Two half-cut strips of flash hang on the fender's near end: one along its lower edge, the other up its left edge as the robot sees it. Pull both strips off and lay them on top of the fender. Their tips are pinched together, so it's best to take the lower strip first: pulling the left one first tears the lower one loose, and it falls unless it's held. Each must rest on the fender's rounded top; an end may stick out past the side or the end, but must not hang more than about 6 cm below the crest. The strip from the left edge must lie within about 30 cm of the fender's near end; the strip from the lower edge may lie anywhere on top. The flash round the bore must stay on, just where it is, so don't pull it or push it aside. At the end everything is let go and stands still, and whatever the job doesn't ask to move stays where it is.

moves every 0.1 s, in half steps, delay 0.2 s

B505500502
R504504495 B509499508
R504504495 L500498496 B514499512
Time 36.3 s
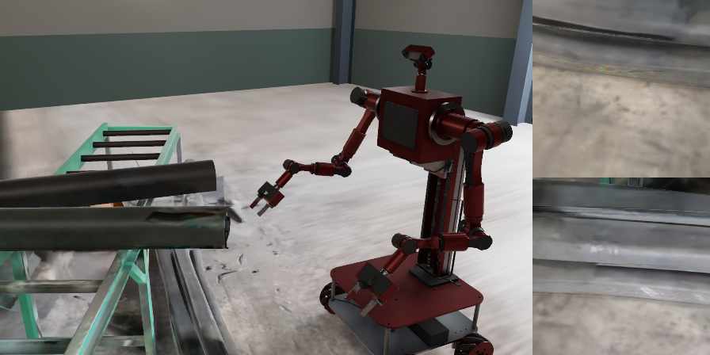C520 R484747794432567469458499591091e603710852 L582759610433568471461500592092e706712657 E500534

R502502496 B517498514
B518498516
B518498516
B518498517
B518498517
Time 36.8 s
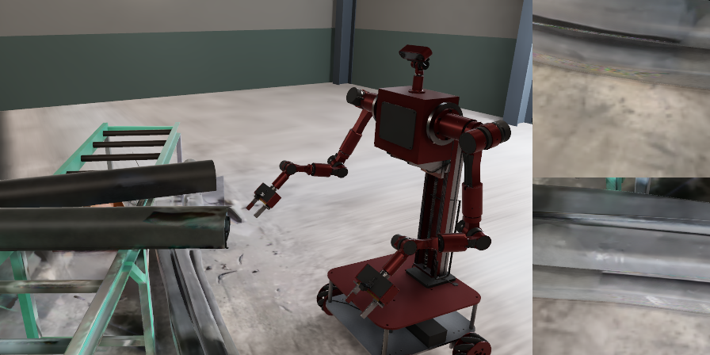C520 R480747788433567468456499590091e597710849 L581759607433568470459500591092e705712656 E500534

B518498517
B518498517
B518498517
B518497517
B518497517
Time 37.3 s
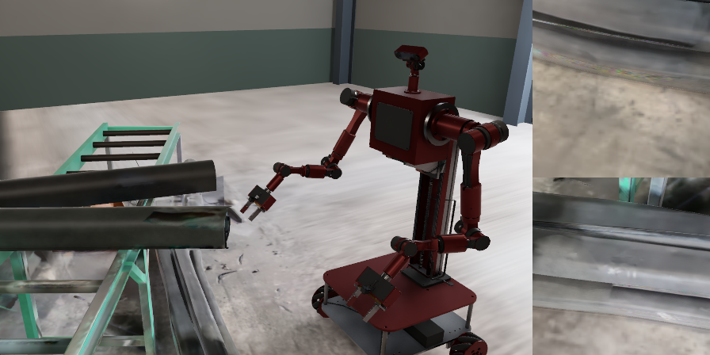C520 R473747778434567465452499588091e588710844 L582759601435568467455500589092e703712655 E500534

B513498512
B508498508
hold
hold
hold
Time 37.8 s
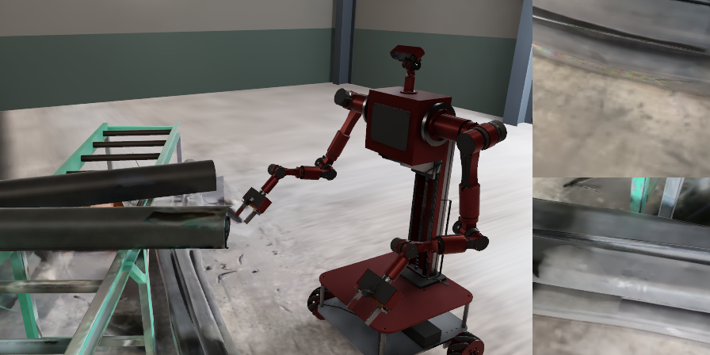C520 R468747770436567463449499586091e581710840 L583759597436568465452500588092e702712655 E500534

hold
R498492495503492504500
R500484488503484506500
R496468477507470513491
R495454468510458519491
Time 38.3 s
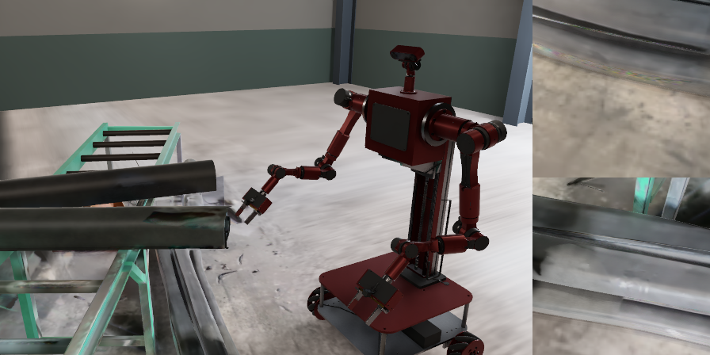C520 R469746769437567461446497584091e580709842 L583759597436568465452500588092e702712655 E500534

R493446462511452522489
R493442459511448522491
R493440459511448522489
R492442461513448523491
R492442461513446521489
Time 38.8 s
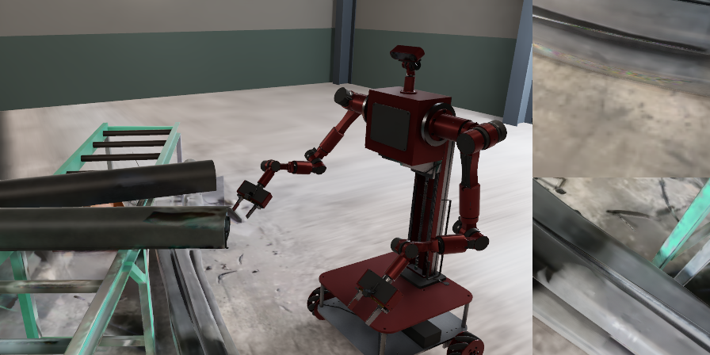C520 R469735760444561444420480557077e569705852 L583759597436568465452500588092e702712655 E500534

R493440459512446520491
R494438458511448522489
R494440458511448522490
R494440458511448522488
R494440458511448522491
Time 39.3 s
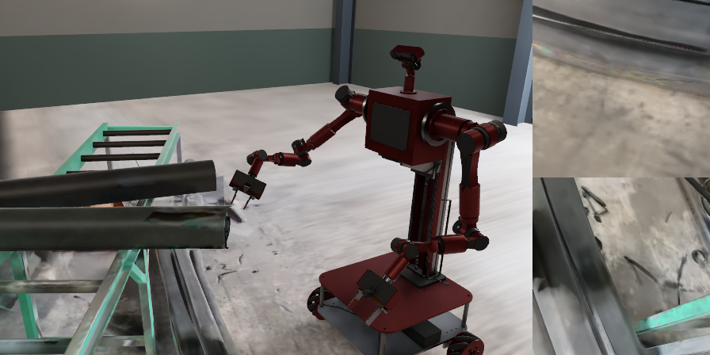C520 R467718747468559426411455503056e547693853 L583759597436568465452500588092e702712655 E500534

R494442460512450520490
R493444462510452519492
R496458470507466516494
R499472481504480509500
R500488491503490504500
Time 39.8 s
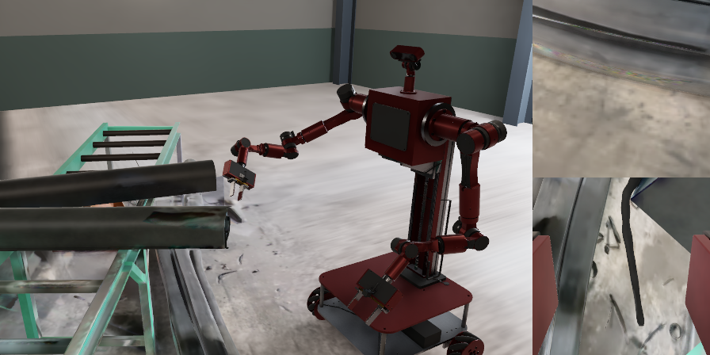C520 R465704738490564423430441460039e531681843 L583759597436568465452500588092e702712655 E500534

hold
hold
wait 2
R496512495502502501500
R492522489505504503500
R487542474510510508500
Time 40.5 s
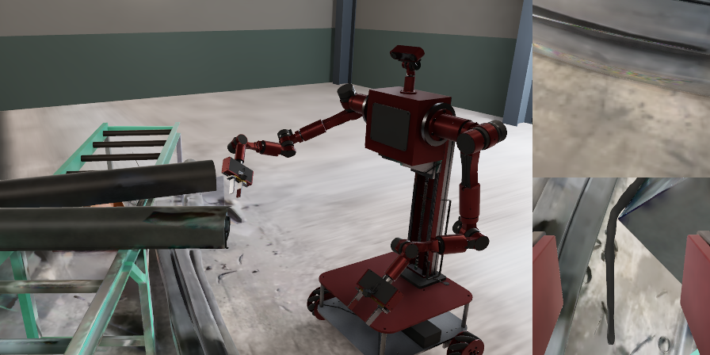C520 R465702735493565424434440455037e528677839 L583759597436568465452500588092e702712655 E500534

R482562463515514510500
R477582451518518512491
R473592442520520513492
R477580442513510509500
R482566446504502505500e516500425
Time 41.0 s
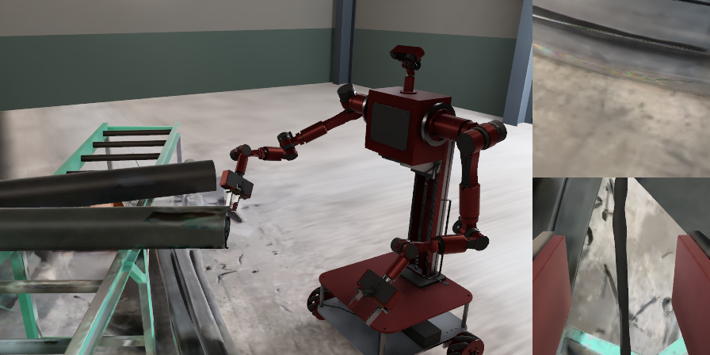C520 R460718727479573435433441456031e530679831 L583759597436568465452500588092e702712655 E500534

R486542463e514498441
R494526474
R498512487500500500470
R499502497500500500470
R500500500500500500493
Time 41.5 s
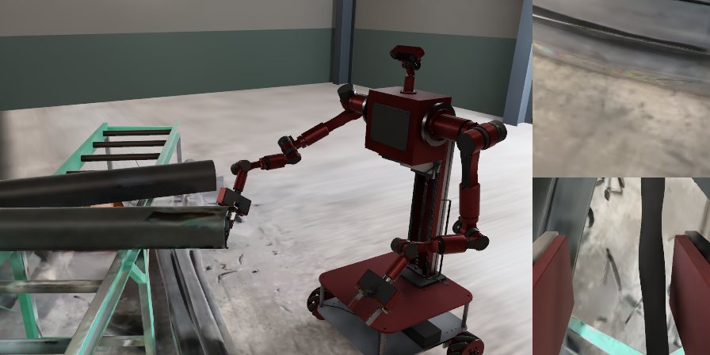C520 R457732717475575439434441455019e532679817 L583759597436568465452500588092e702712655 E500534

R500500500500500500494
R500500500500500500494
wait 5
R510500508 L499494513500504504500
R518498517 L498486529498506508500
R535498535 L499472556497514514488
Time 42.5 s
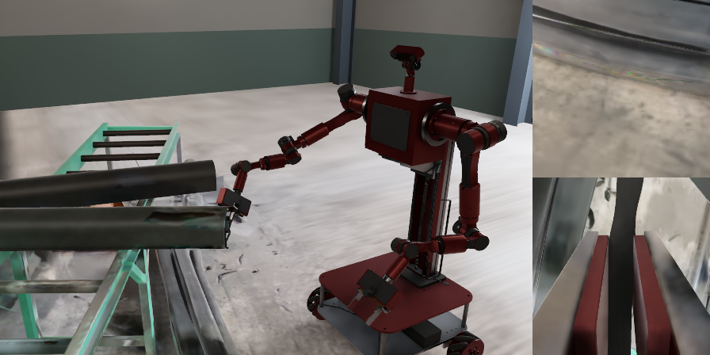C520 R457733717475575439433441455007e532679816 L583759597436568465452500588092e702712655 E500534

R548500554 L497458580497520521488
R570478548496516495495 L498448599497524526485
R584454538491532491495 L495442612496528528488
R589436517488542489495 L498442615495530529485
R587424500484550487495e559544492 L498440615495528529487
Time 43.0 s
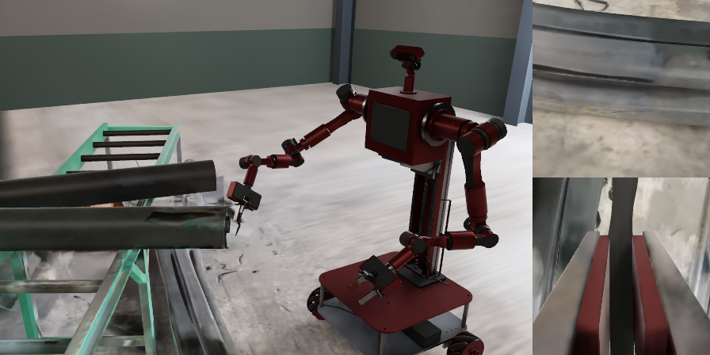C520 R469726726471573439428441463006e539688829 L581748616419553475468495595072e715711660 E500534

R578424495484552487495e559538464 L498440615495528529484
R573430492483552486495 L496440614497530530488
R561436493483552486495 L497440613497530530485
R554442493484552484495 L497440613495528529487
R548446492484554484495 L498446604495526525487
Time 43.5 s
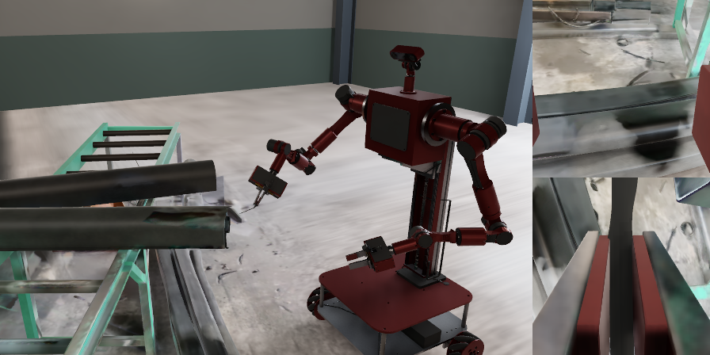C520 R490707726453570446414449510006e553697826 L580731647404527498496494600044e728709661 E500534

R543448492483554486495 L497450592496522523490
R539450492483552486495 L497466563498516517493
R536452493482552483495 L498478540499510511500
R536454493482552483495 L499490518499504506500
R534454492483552486495 L500498504
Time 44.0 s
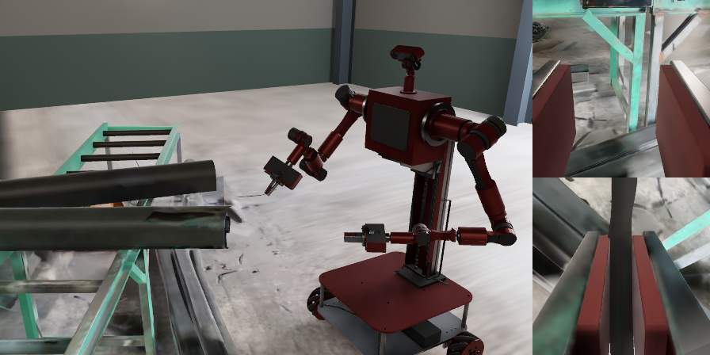C520 R502695726440571463426467558006e565698805 L579718669402507517517498599025e731708658 E500534

R529460493486544488495
R524466493488536489495
R516478495492524493495
R511486497495516497495
R504494500496508498495
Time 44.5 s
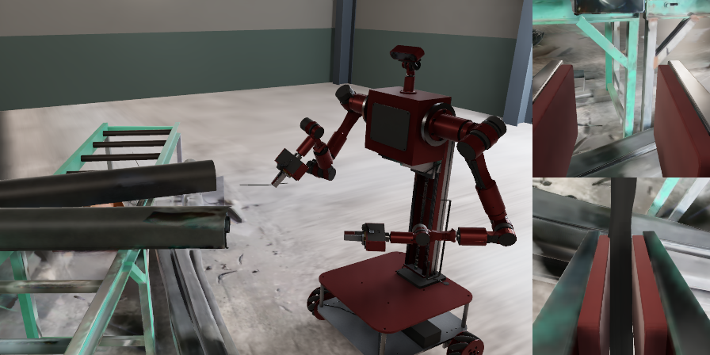C520 R509685724436574479453484587006e572691786 L579718671402506518518499598024e731708658 E500534

hold
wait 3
B506499499
B511498498
B515497497
B518496497
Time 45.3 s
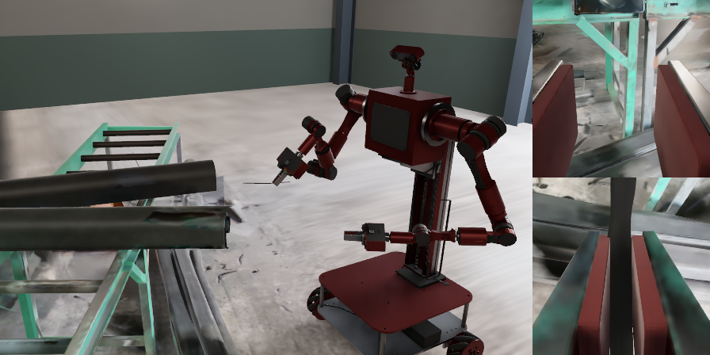C520 R509683724436574481457486589006e572690784 L579718671402506518518499598024e730708657 E500534

B519496496
B519495496
B519495496
B519495496
B519495496
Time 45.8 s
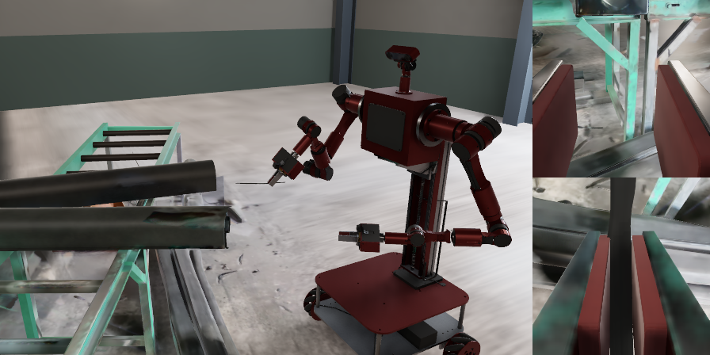C520 R504683724436574481458486590006e568690782 L573718670402506519519499598024e724708655 E500534

B519496496
B519496496
B519496496
B519495496
B519495496
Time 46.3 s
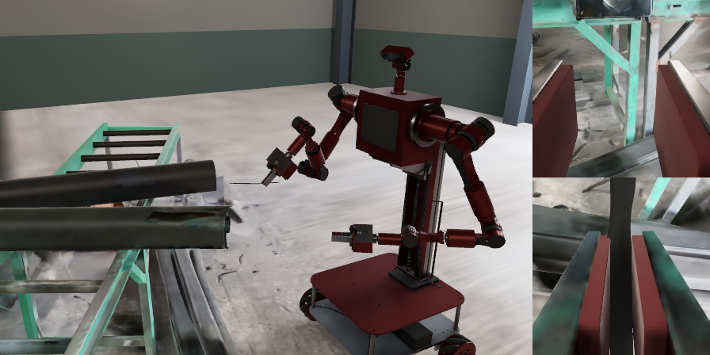C520 R497683723436574482459486590006e562690781 L566718669402506519519499598024e717708653 E500534

B519495496
B519495496
B519495496
B519495496
B519495496
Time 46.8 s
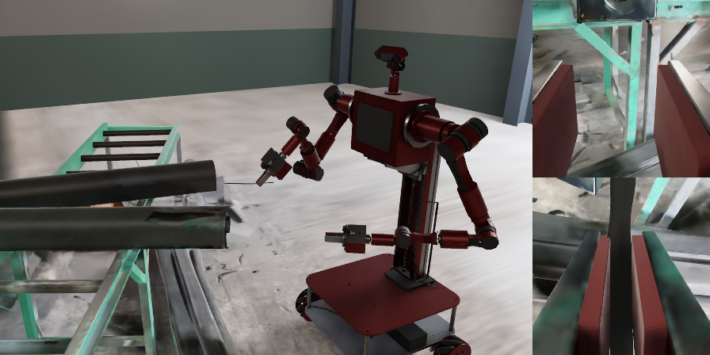C520 R491683723436574483460486590006e556690781 L559718668402506520520499598024e710708650 E500534

B519496496
B519496496
B520496496
B520495496
B519495496
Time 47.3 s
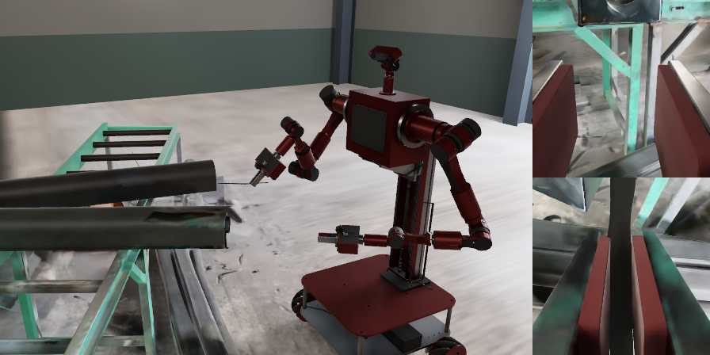C520 R484683723435574483460486591006e550690780 L552718667402506521521499598024e703708648 E500534

B519495496
B519495496
B519496496
B519496496
B519496496
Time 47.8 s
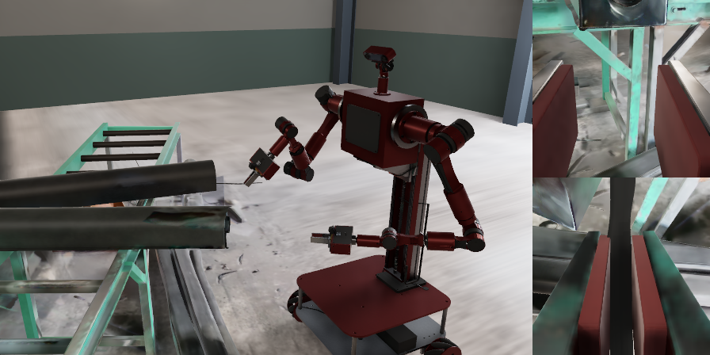C520 R478683722435574484461486591006e544690779 L545718666403506522522499598024e696708646 E500534

B519495496
B519495496
B519495496
B519495496
B519495496
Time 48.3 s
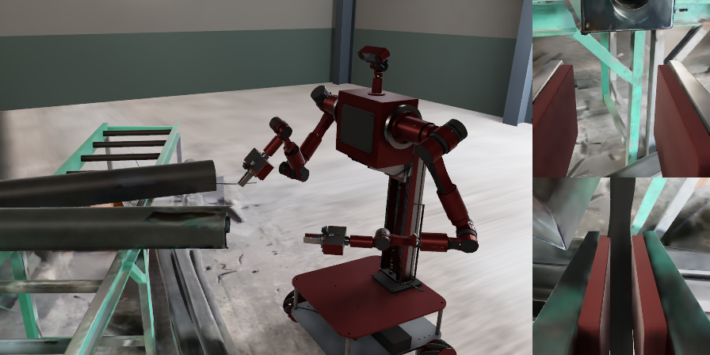C520 R472683722435574484462486592006e538690778 L538718665403506523523499597024e689708644 E500534

B519495496
B519496496
B519496496
B519496496
B519495496
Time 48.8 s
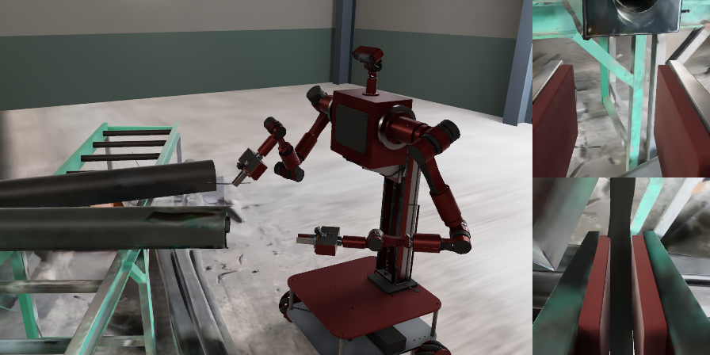C520 R465683722435574485463486592006e532690777 L532718664403506524524499597024e682708642 E500534

B519495496
B519495496
B519495496
B520495496
B520496496
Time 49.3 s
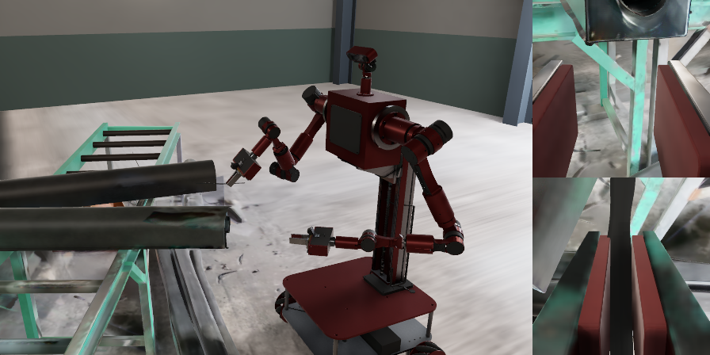C520 R459683722435574486464486592006e527690777 L525718664403506525525499597024e675708640 E500534

B520496496
B519496496
B519495496
B519495496
B519495496
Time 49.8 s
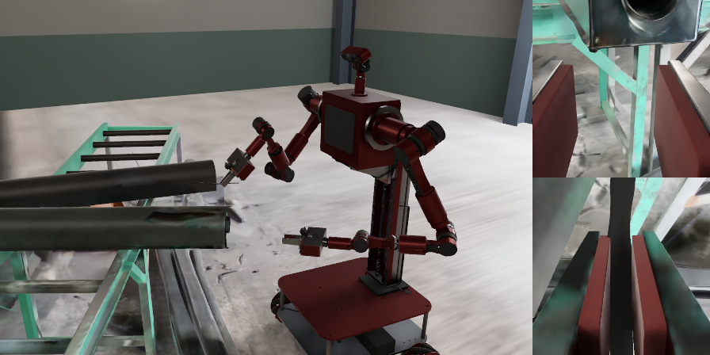C520 R452683722435574486465486593006e521690776 L518718663404506526526499597024e668708637 E500534

B519495496
B519496496
B519496496
B519496496
B519495496
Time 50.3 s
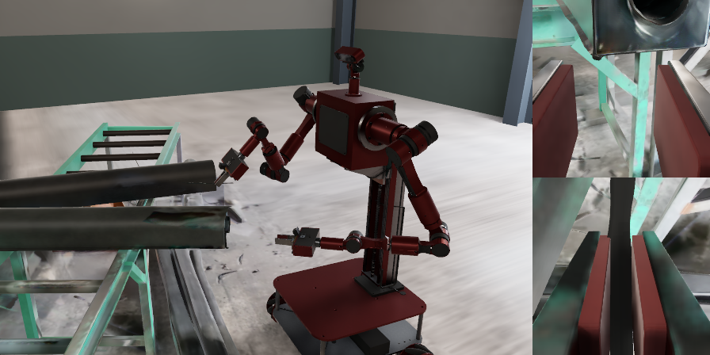C520 R446683722435574487465486593006e515690775 L511718662404506527527499596024e661708636 E500534

B519495496
B519495496
B519495496
B519495496
B519496496
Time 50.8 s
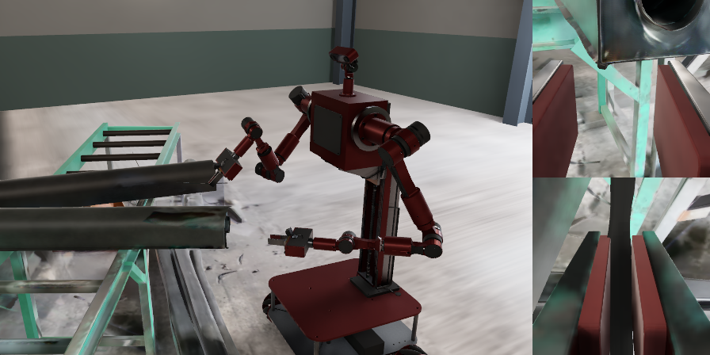C520 R440683722434574487466486593006e509690775 L504718662404506527527499596024e653708634 E500534

B519496496
B519496496
B519495496
B519495496
B519495496
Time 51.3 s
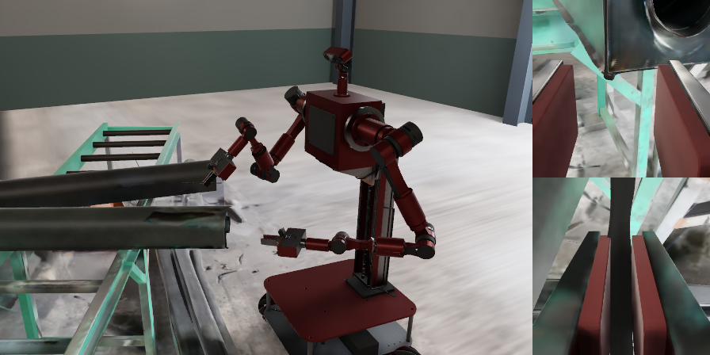C520 R434683722434574488467486593006e504690774 L498718661404506528528499596024e647708632 E500534

B519495496
B519496496
B519496496
B515497497
B510498498
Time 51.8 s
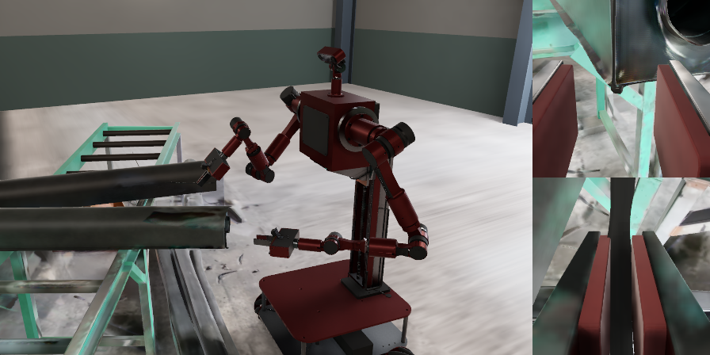C520 R427683723434574489468486594006e497690774 L490718661405506529529499596024e639708630 E500534

B505498499
hold
hold
hold
hold
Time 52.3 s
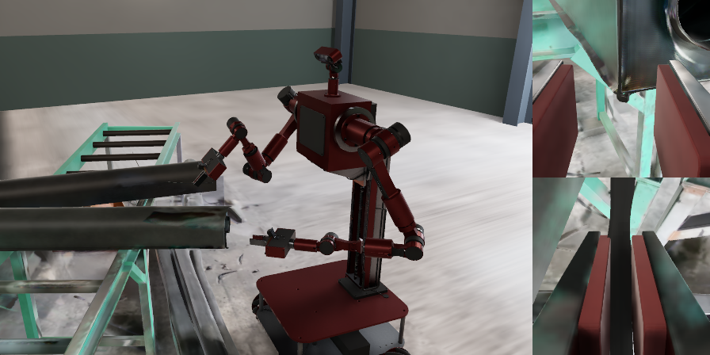C520 R424683723434574489468486594006e494690773 L487718661405506530530499596024e636708631 E500534

R497500490 L497502503500498500500
R494500483 L491502505500496500500
R487498467498502499495 L484506509500488500500
R482496454 L476508512501484503500
R475496434497502497495 L467512517503480503500
R468496418497504497495 L461512517501476503500
R463492403496504499495 L460512519501474503500
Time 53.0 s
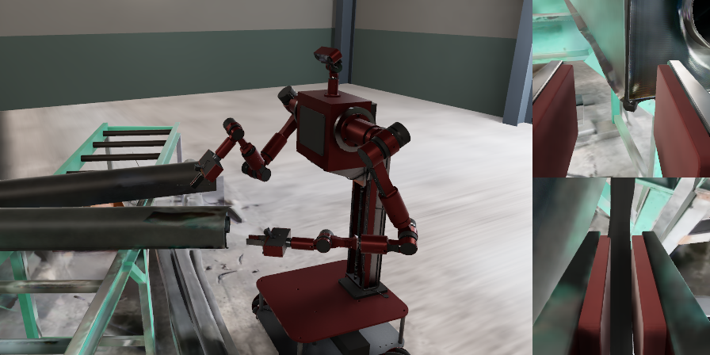C520 R421684714435575489469488594006e493685769 L482719663402504521521500598024e633709646 E500534

R460492396494502498495 L460512519503474503500
R463500403495502496495 L456512519503476503500
R468508414 L449512519501478503500
R479528444498502499495e509468471 L452506511501486503500
R490544472e520498487 L458504507502494501500
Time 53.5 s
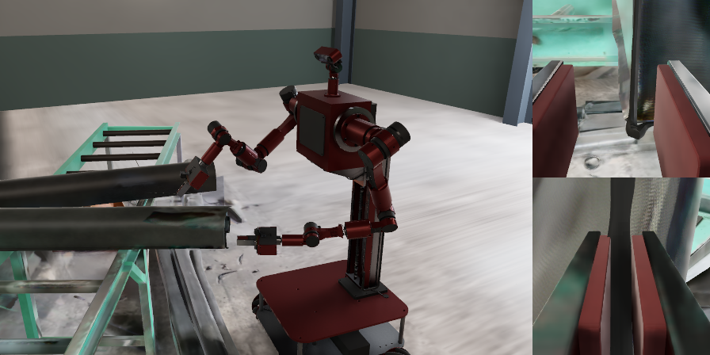C520 R411684690437577488473492596006e489672757 L471723668400502499499500600024e622704680 E500534

R500540489 L469502503
R501526498 L480500503
R500512500500500500519 L492500499
R500504500500500500519
R500500500500500500507
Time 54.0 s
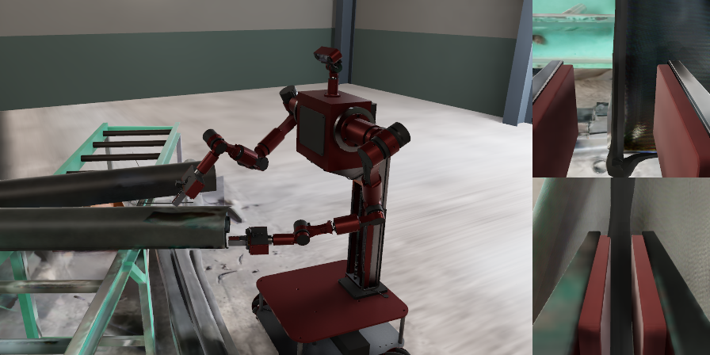C520 R408690684437577488473494596011e491669754 L463724669400501494494499600024e612702688 E500534

hold
hold
hold
R502486501
R504470501
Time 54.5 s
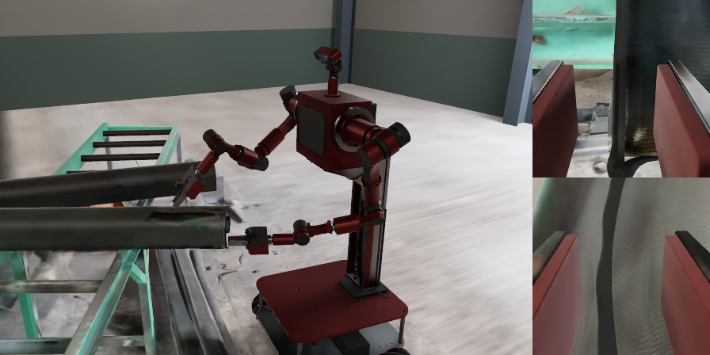C520 R408691684437577487473494596025e491669753 L463724669400501494494499600024e612702688 E500534

R511442515
R517420528e508486486
R524436568e521518502
R535458600
R538480619
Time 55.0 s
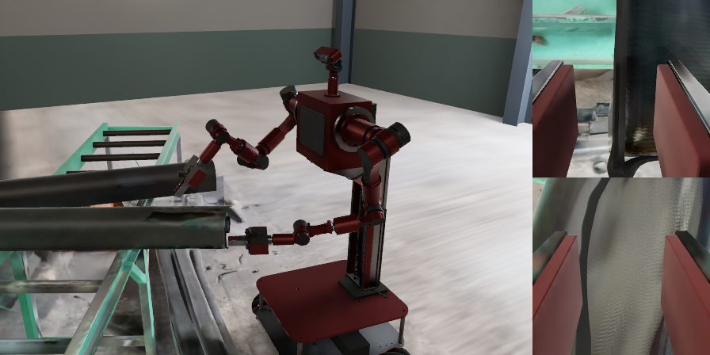C520 R412678689437576487473493596025e491668753 L463724669400501494494499600024e612702688 E500534

R535488622
R535492622
R536490620
R531492610
R528494597
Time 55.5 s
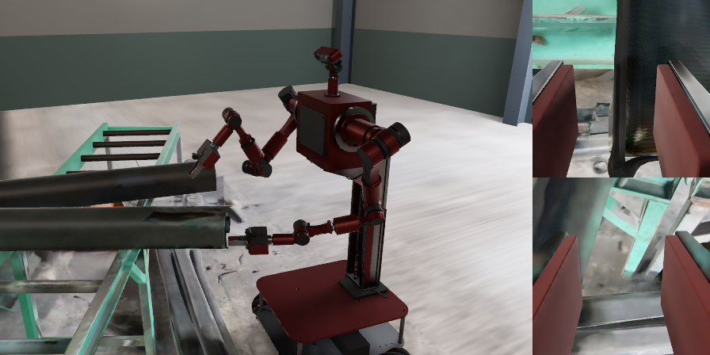C520 R421671720436576487473493596025e495680762 L463724669400501494494499600024e612702688 E500534

R520494568
R513496544
R505500519
R500502504
hold
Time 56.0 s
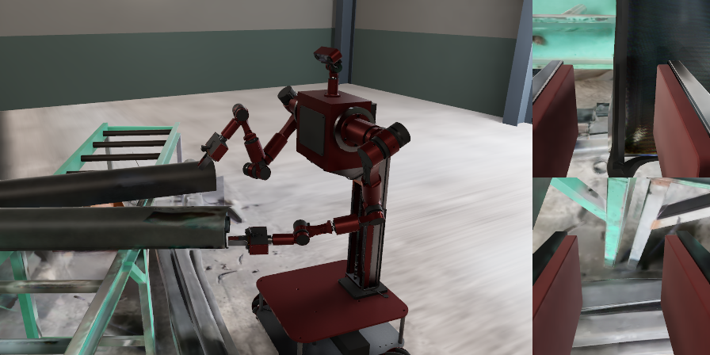C520 R427669739436576488473493596025e493686769 L463724669400501494494499600024e612702688 E500534

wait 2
L497500501
L495500502
L496500500
L496502500
L496502500
L494500500
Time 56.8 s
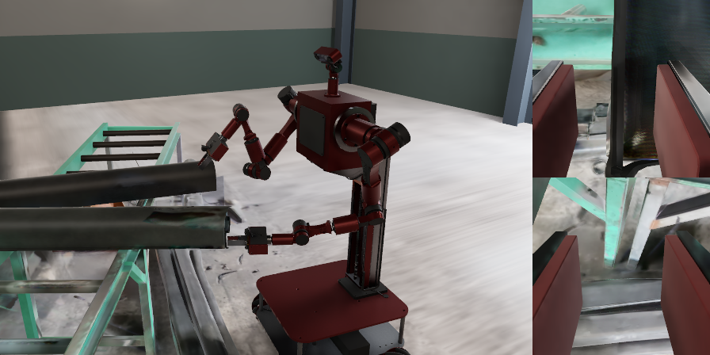C520 R427670739436576488473493596025e493686769 L462724670400501494494499600024e611702688 E500534

L496500500
L496500500
L494500500
L496500500
L496500500
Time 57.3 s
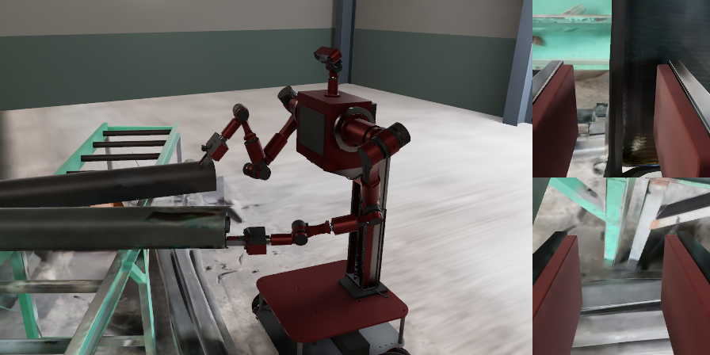C520 R427670739436576488473493596025e493686769 L461724670400501494494499600024e610702688 E500534

L496500500
L496500500
L496500500
L496500500
L496502500
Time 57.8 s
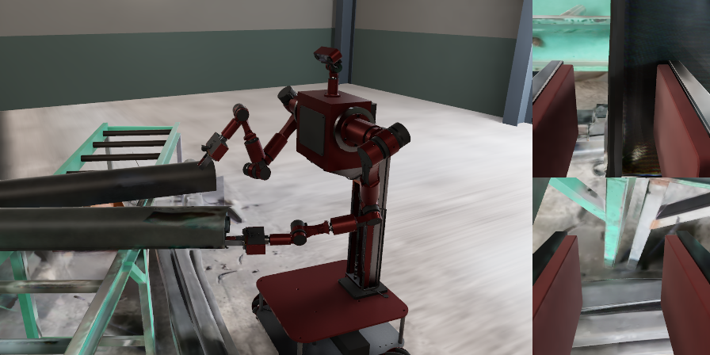C520 R427670739436576488473493596025e493686769 L460724670400501494494499600024e609702688 E500534

L496500500
L496500500
L500500500
hold
hold
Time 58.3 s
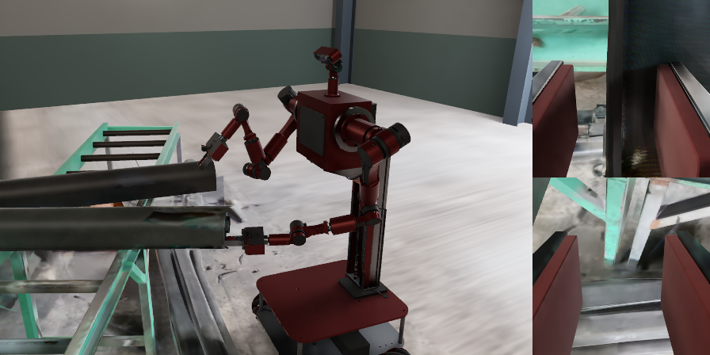C520 R427670739436576488473493596025e493686769 L460724670400501494494499600024e608702688 E500534

L502500501
L504500501
hold
L502500501500500500476
L503500499500500500476
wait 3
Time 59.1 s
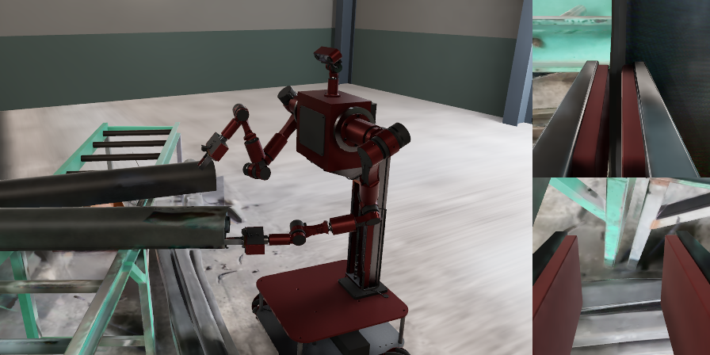C520 R427670739436576488473493596025e493686769 L460724669400501494494500600003e609702688 E500534

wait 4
L509500499
L518498499
L531486497500504496497
L539476494500508489497
L526458495497516480497
L510440497496522473497
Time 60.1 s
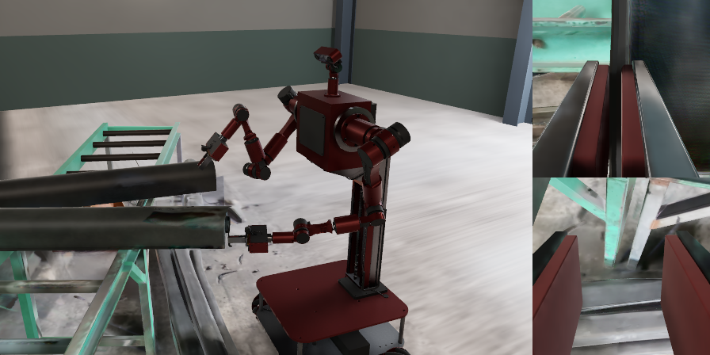C520 R427670739436576488473493596025e493686769 L464721669400503496496499600003e612703685 E500534

L501422498496524466497
L498416499494526461497
L492418503494520457497
L488424508495514455497
L481430514495508455497
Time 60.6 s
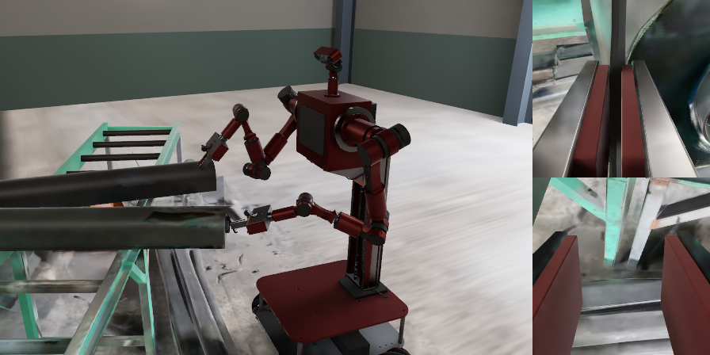C520 R427670739436576488473493596025e493686769 L467705668407535514516501599003e606710664 E500534

L476436516490502455497
L473442519490498455497
L472446521493496454497
L471452525493494454497
L467458528493492454497
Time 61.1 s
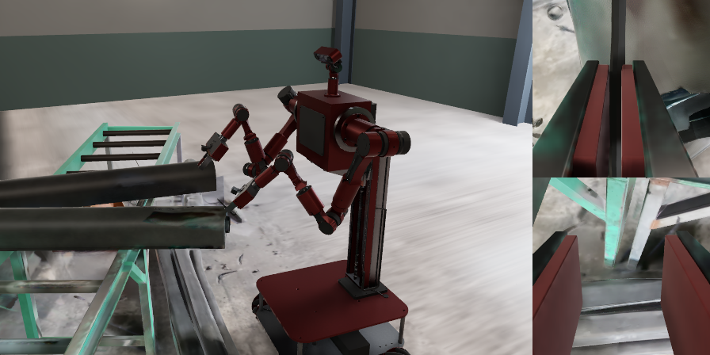C520 R427670739436576488473493596025e493686769 L462690672433572514520499598003e560698667 E500534

L465468529495488455497
L462474530495486455497
L461484534496486455497
L460488536496484457497
L463500533497484460497
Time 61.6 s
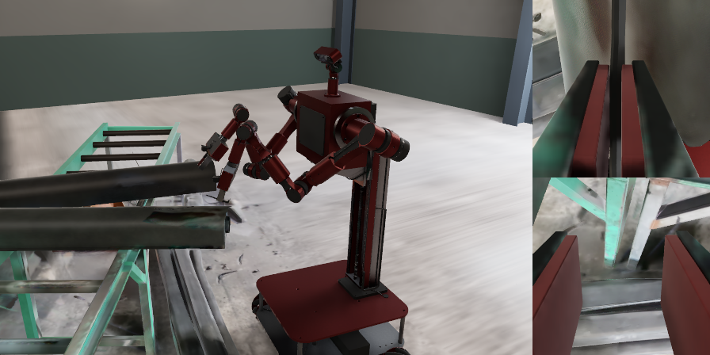C520 R427670739436576488473493596025e493686769 L454683679470595504509499600003e531669676 E500534

L465508529497486464497
L475528518498492478497e463434474
L486540507499496491497e484482476
L496540500
L498528499
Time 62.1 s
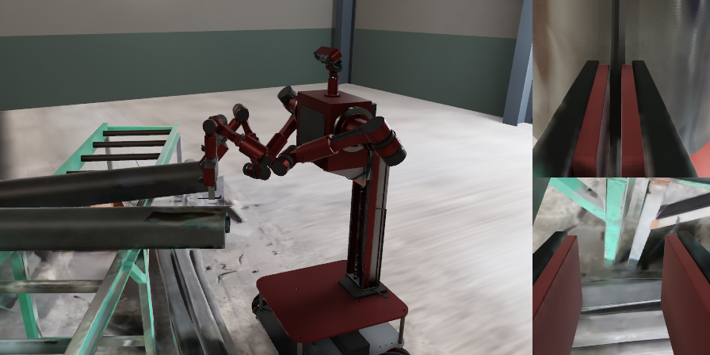C520 R427670739436576488473493596025e493686769 L446687687499600500497500600003e517645676 E500534

L500514500
L500504500
hold
hold
L500504500
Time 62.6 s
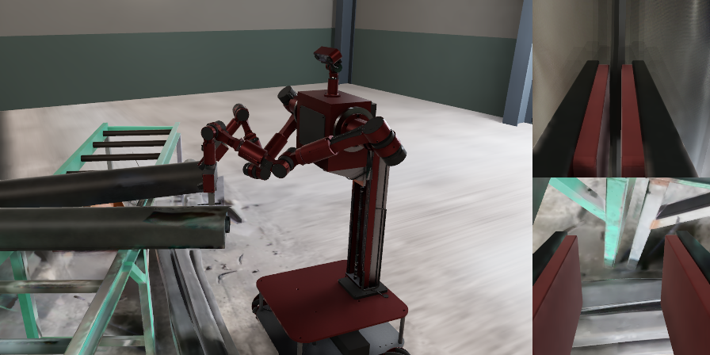C520 R427670739436576488473493596025e493686769 L446692687500600500496500600003e517646674 E500534

L500506500
L500504500
L500504500
L500506500
L500506500
L500506500e496504488
L500506500e495504485
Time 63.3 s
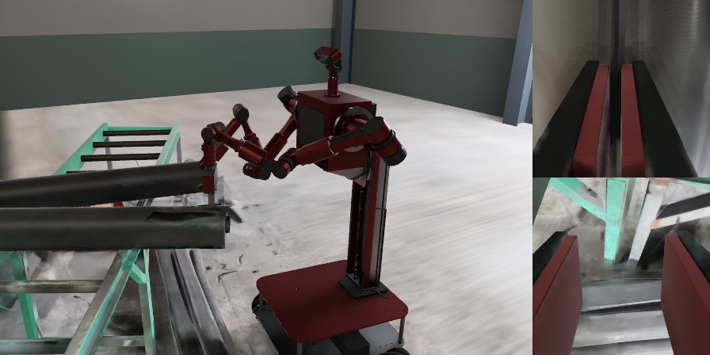C520 R427670739436576488473493596025e493686769 L446693687500600500496500600003e517647674 E500534

L501506498
L501504498
L500504500
L500506500
L498506499
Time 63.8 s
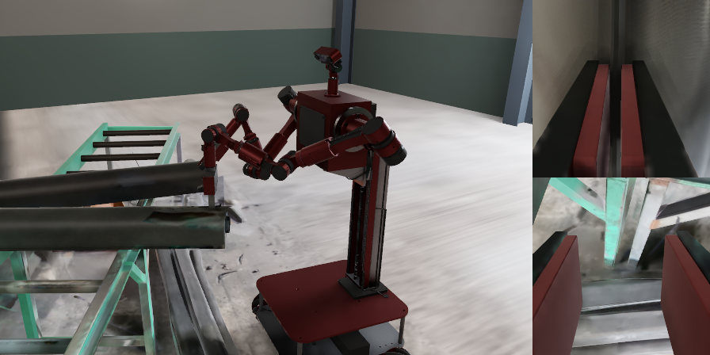C520 R427670739436576488473493596025e493686769 L446695687500600500496500600003e517648673 E500534

L498506499
L500500500
L500500500
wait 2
L500500500500500500519
L500500500500500500519
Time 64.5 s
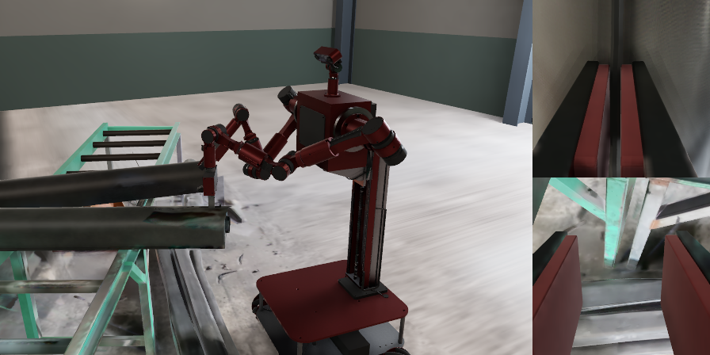C520 R427670739436576488473493596025e493686769 L446695687500600500496500600003e517648673 E500534

L500500500500500500507
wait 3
L500486500
L500470500
L503440488501502503500
L508416475500504506500
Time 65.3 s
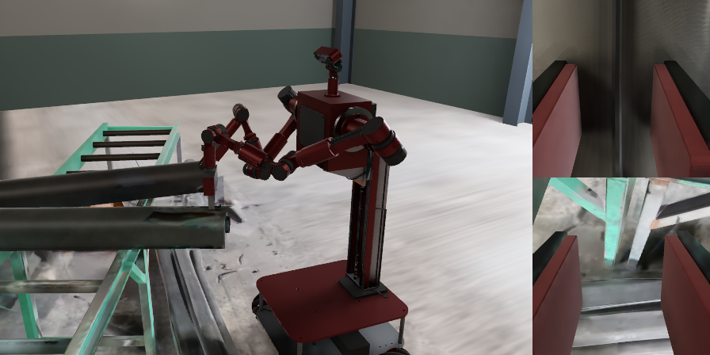C520 R427670739436576488473493596025e493686769 L446694687500600500496500600022e517649672 E500534

L522430440499508513500
L533450408501514520500
L538470401501512520500e516574444
L534476408501512520500
L524484434500510515500
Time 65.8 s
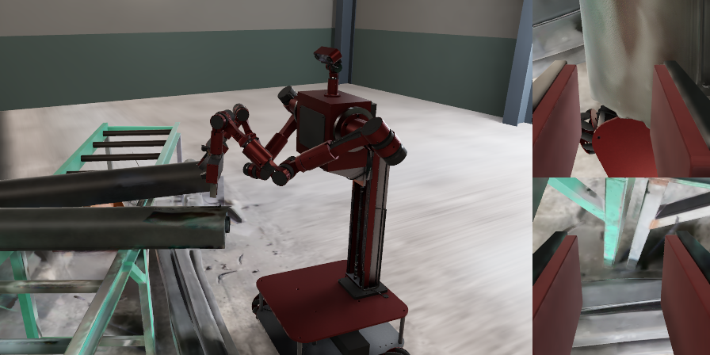C520 R427670739436576488474493596025e493686769 L450677673489599501504499600022e518653668 E500534

L516492459499504508500
L507496481
L502500494
hold
hold
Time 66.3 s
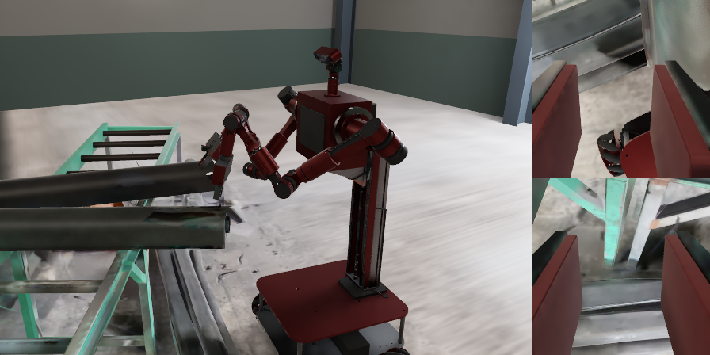C520 R427670739436576488473493596025e493686769 L455673660479598502509500600022e520661659 E500534

hold
hold
hold
hold
hold
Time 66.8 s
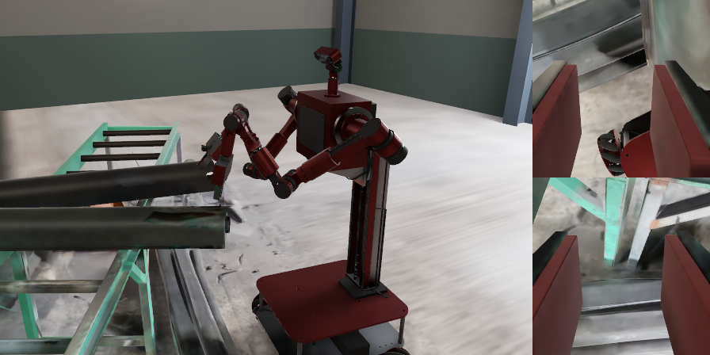C520 R427670739436576488473493596025e493686769 L455673660479598502509500600022e520661659 E500534

hold
hold
hold
hold
hold
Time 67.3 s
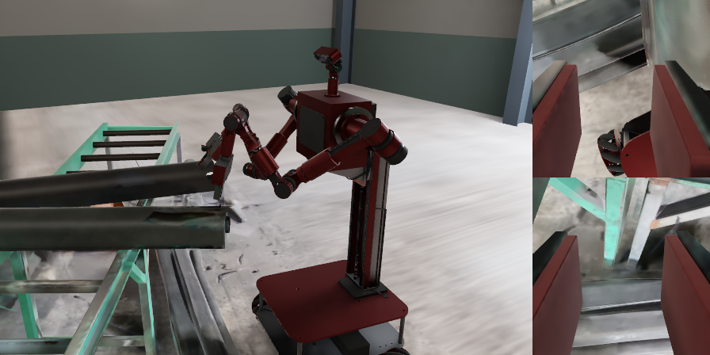C520 R427670739436576488473493596025e493686769 L455673660479598502509500600022e520661659 E500534

done
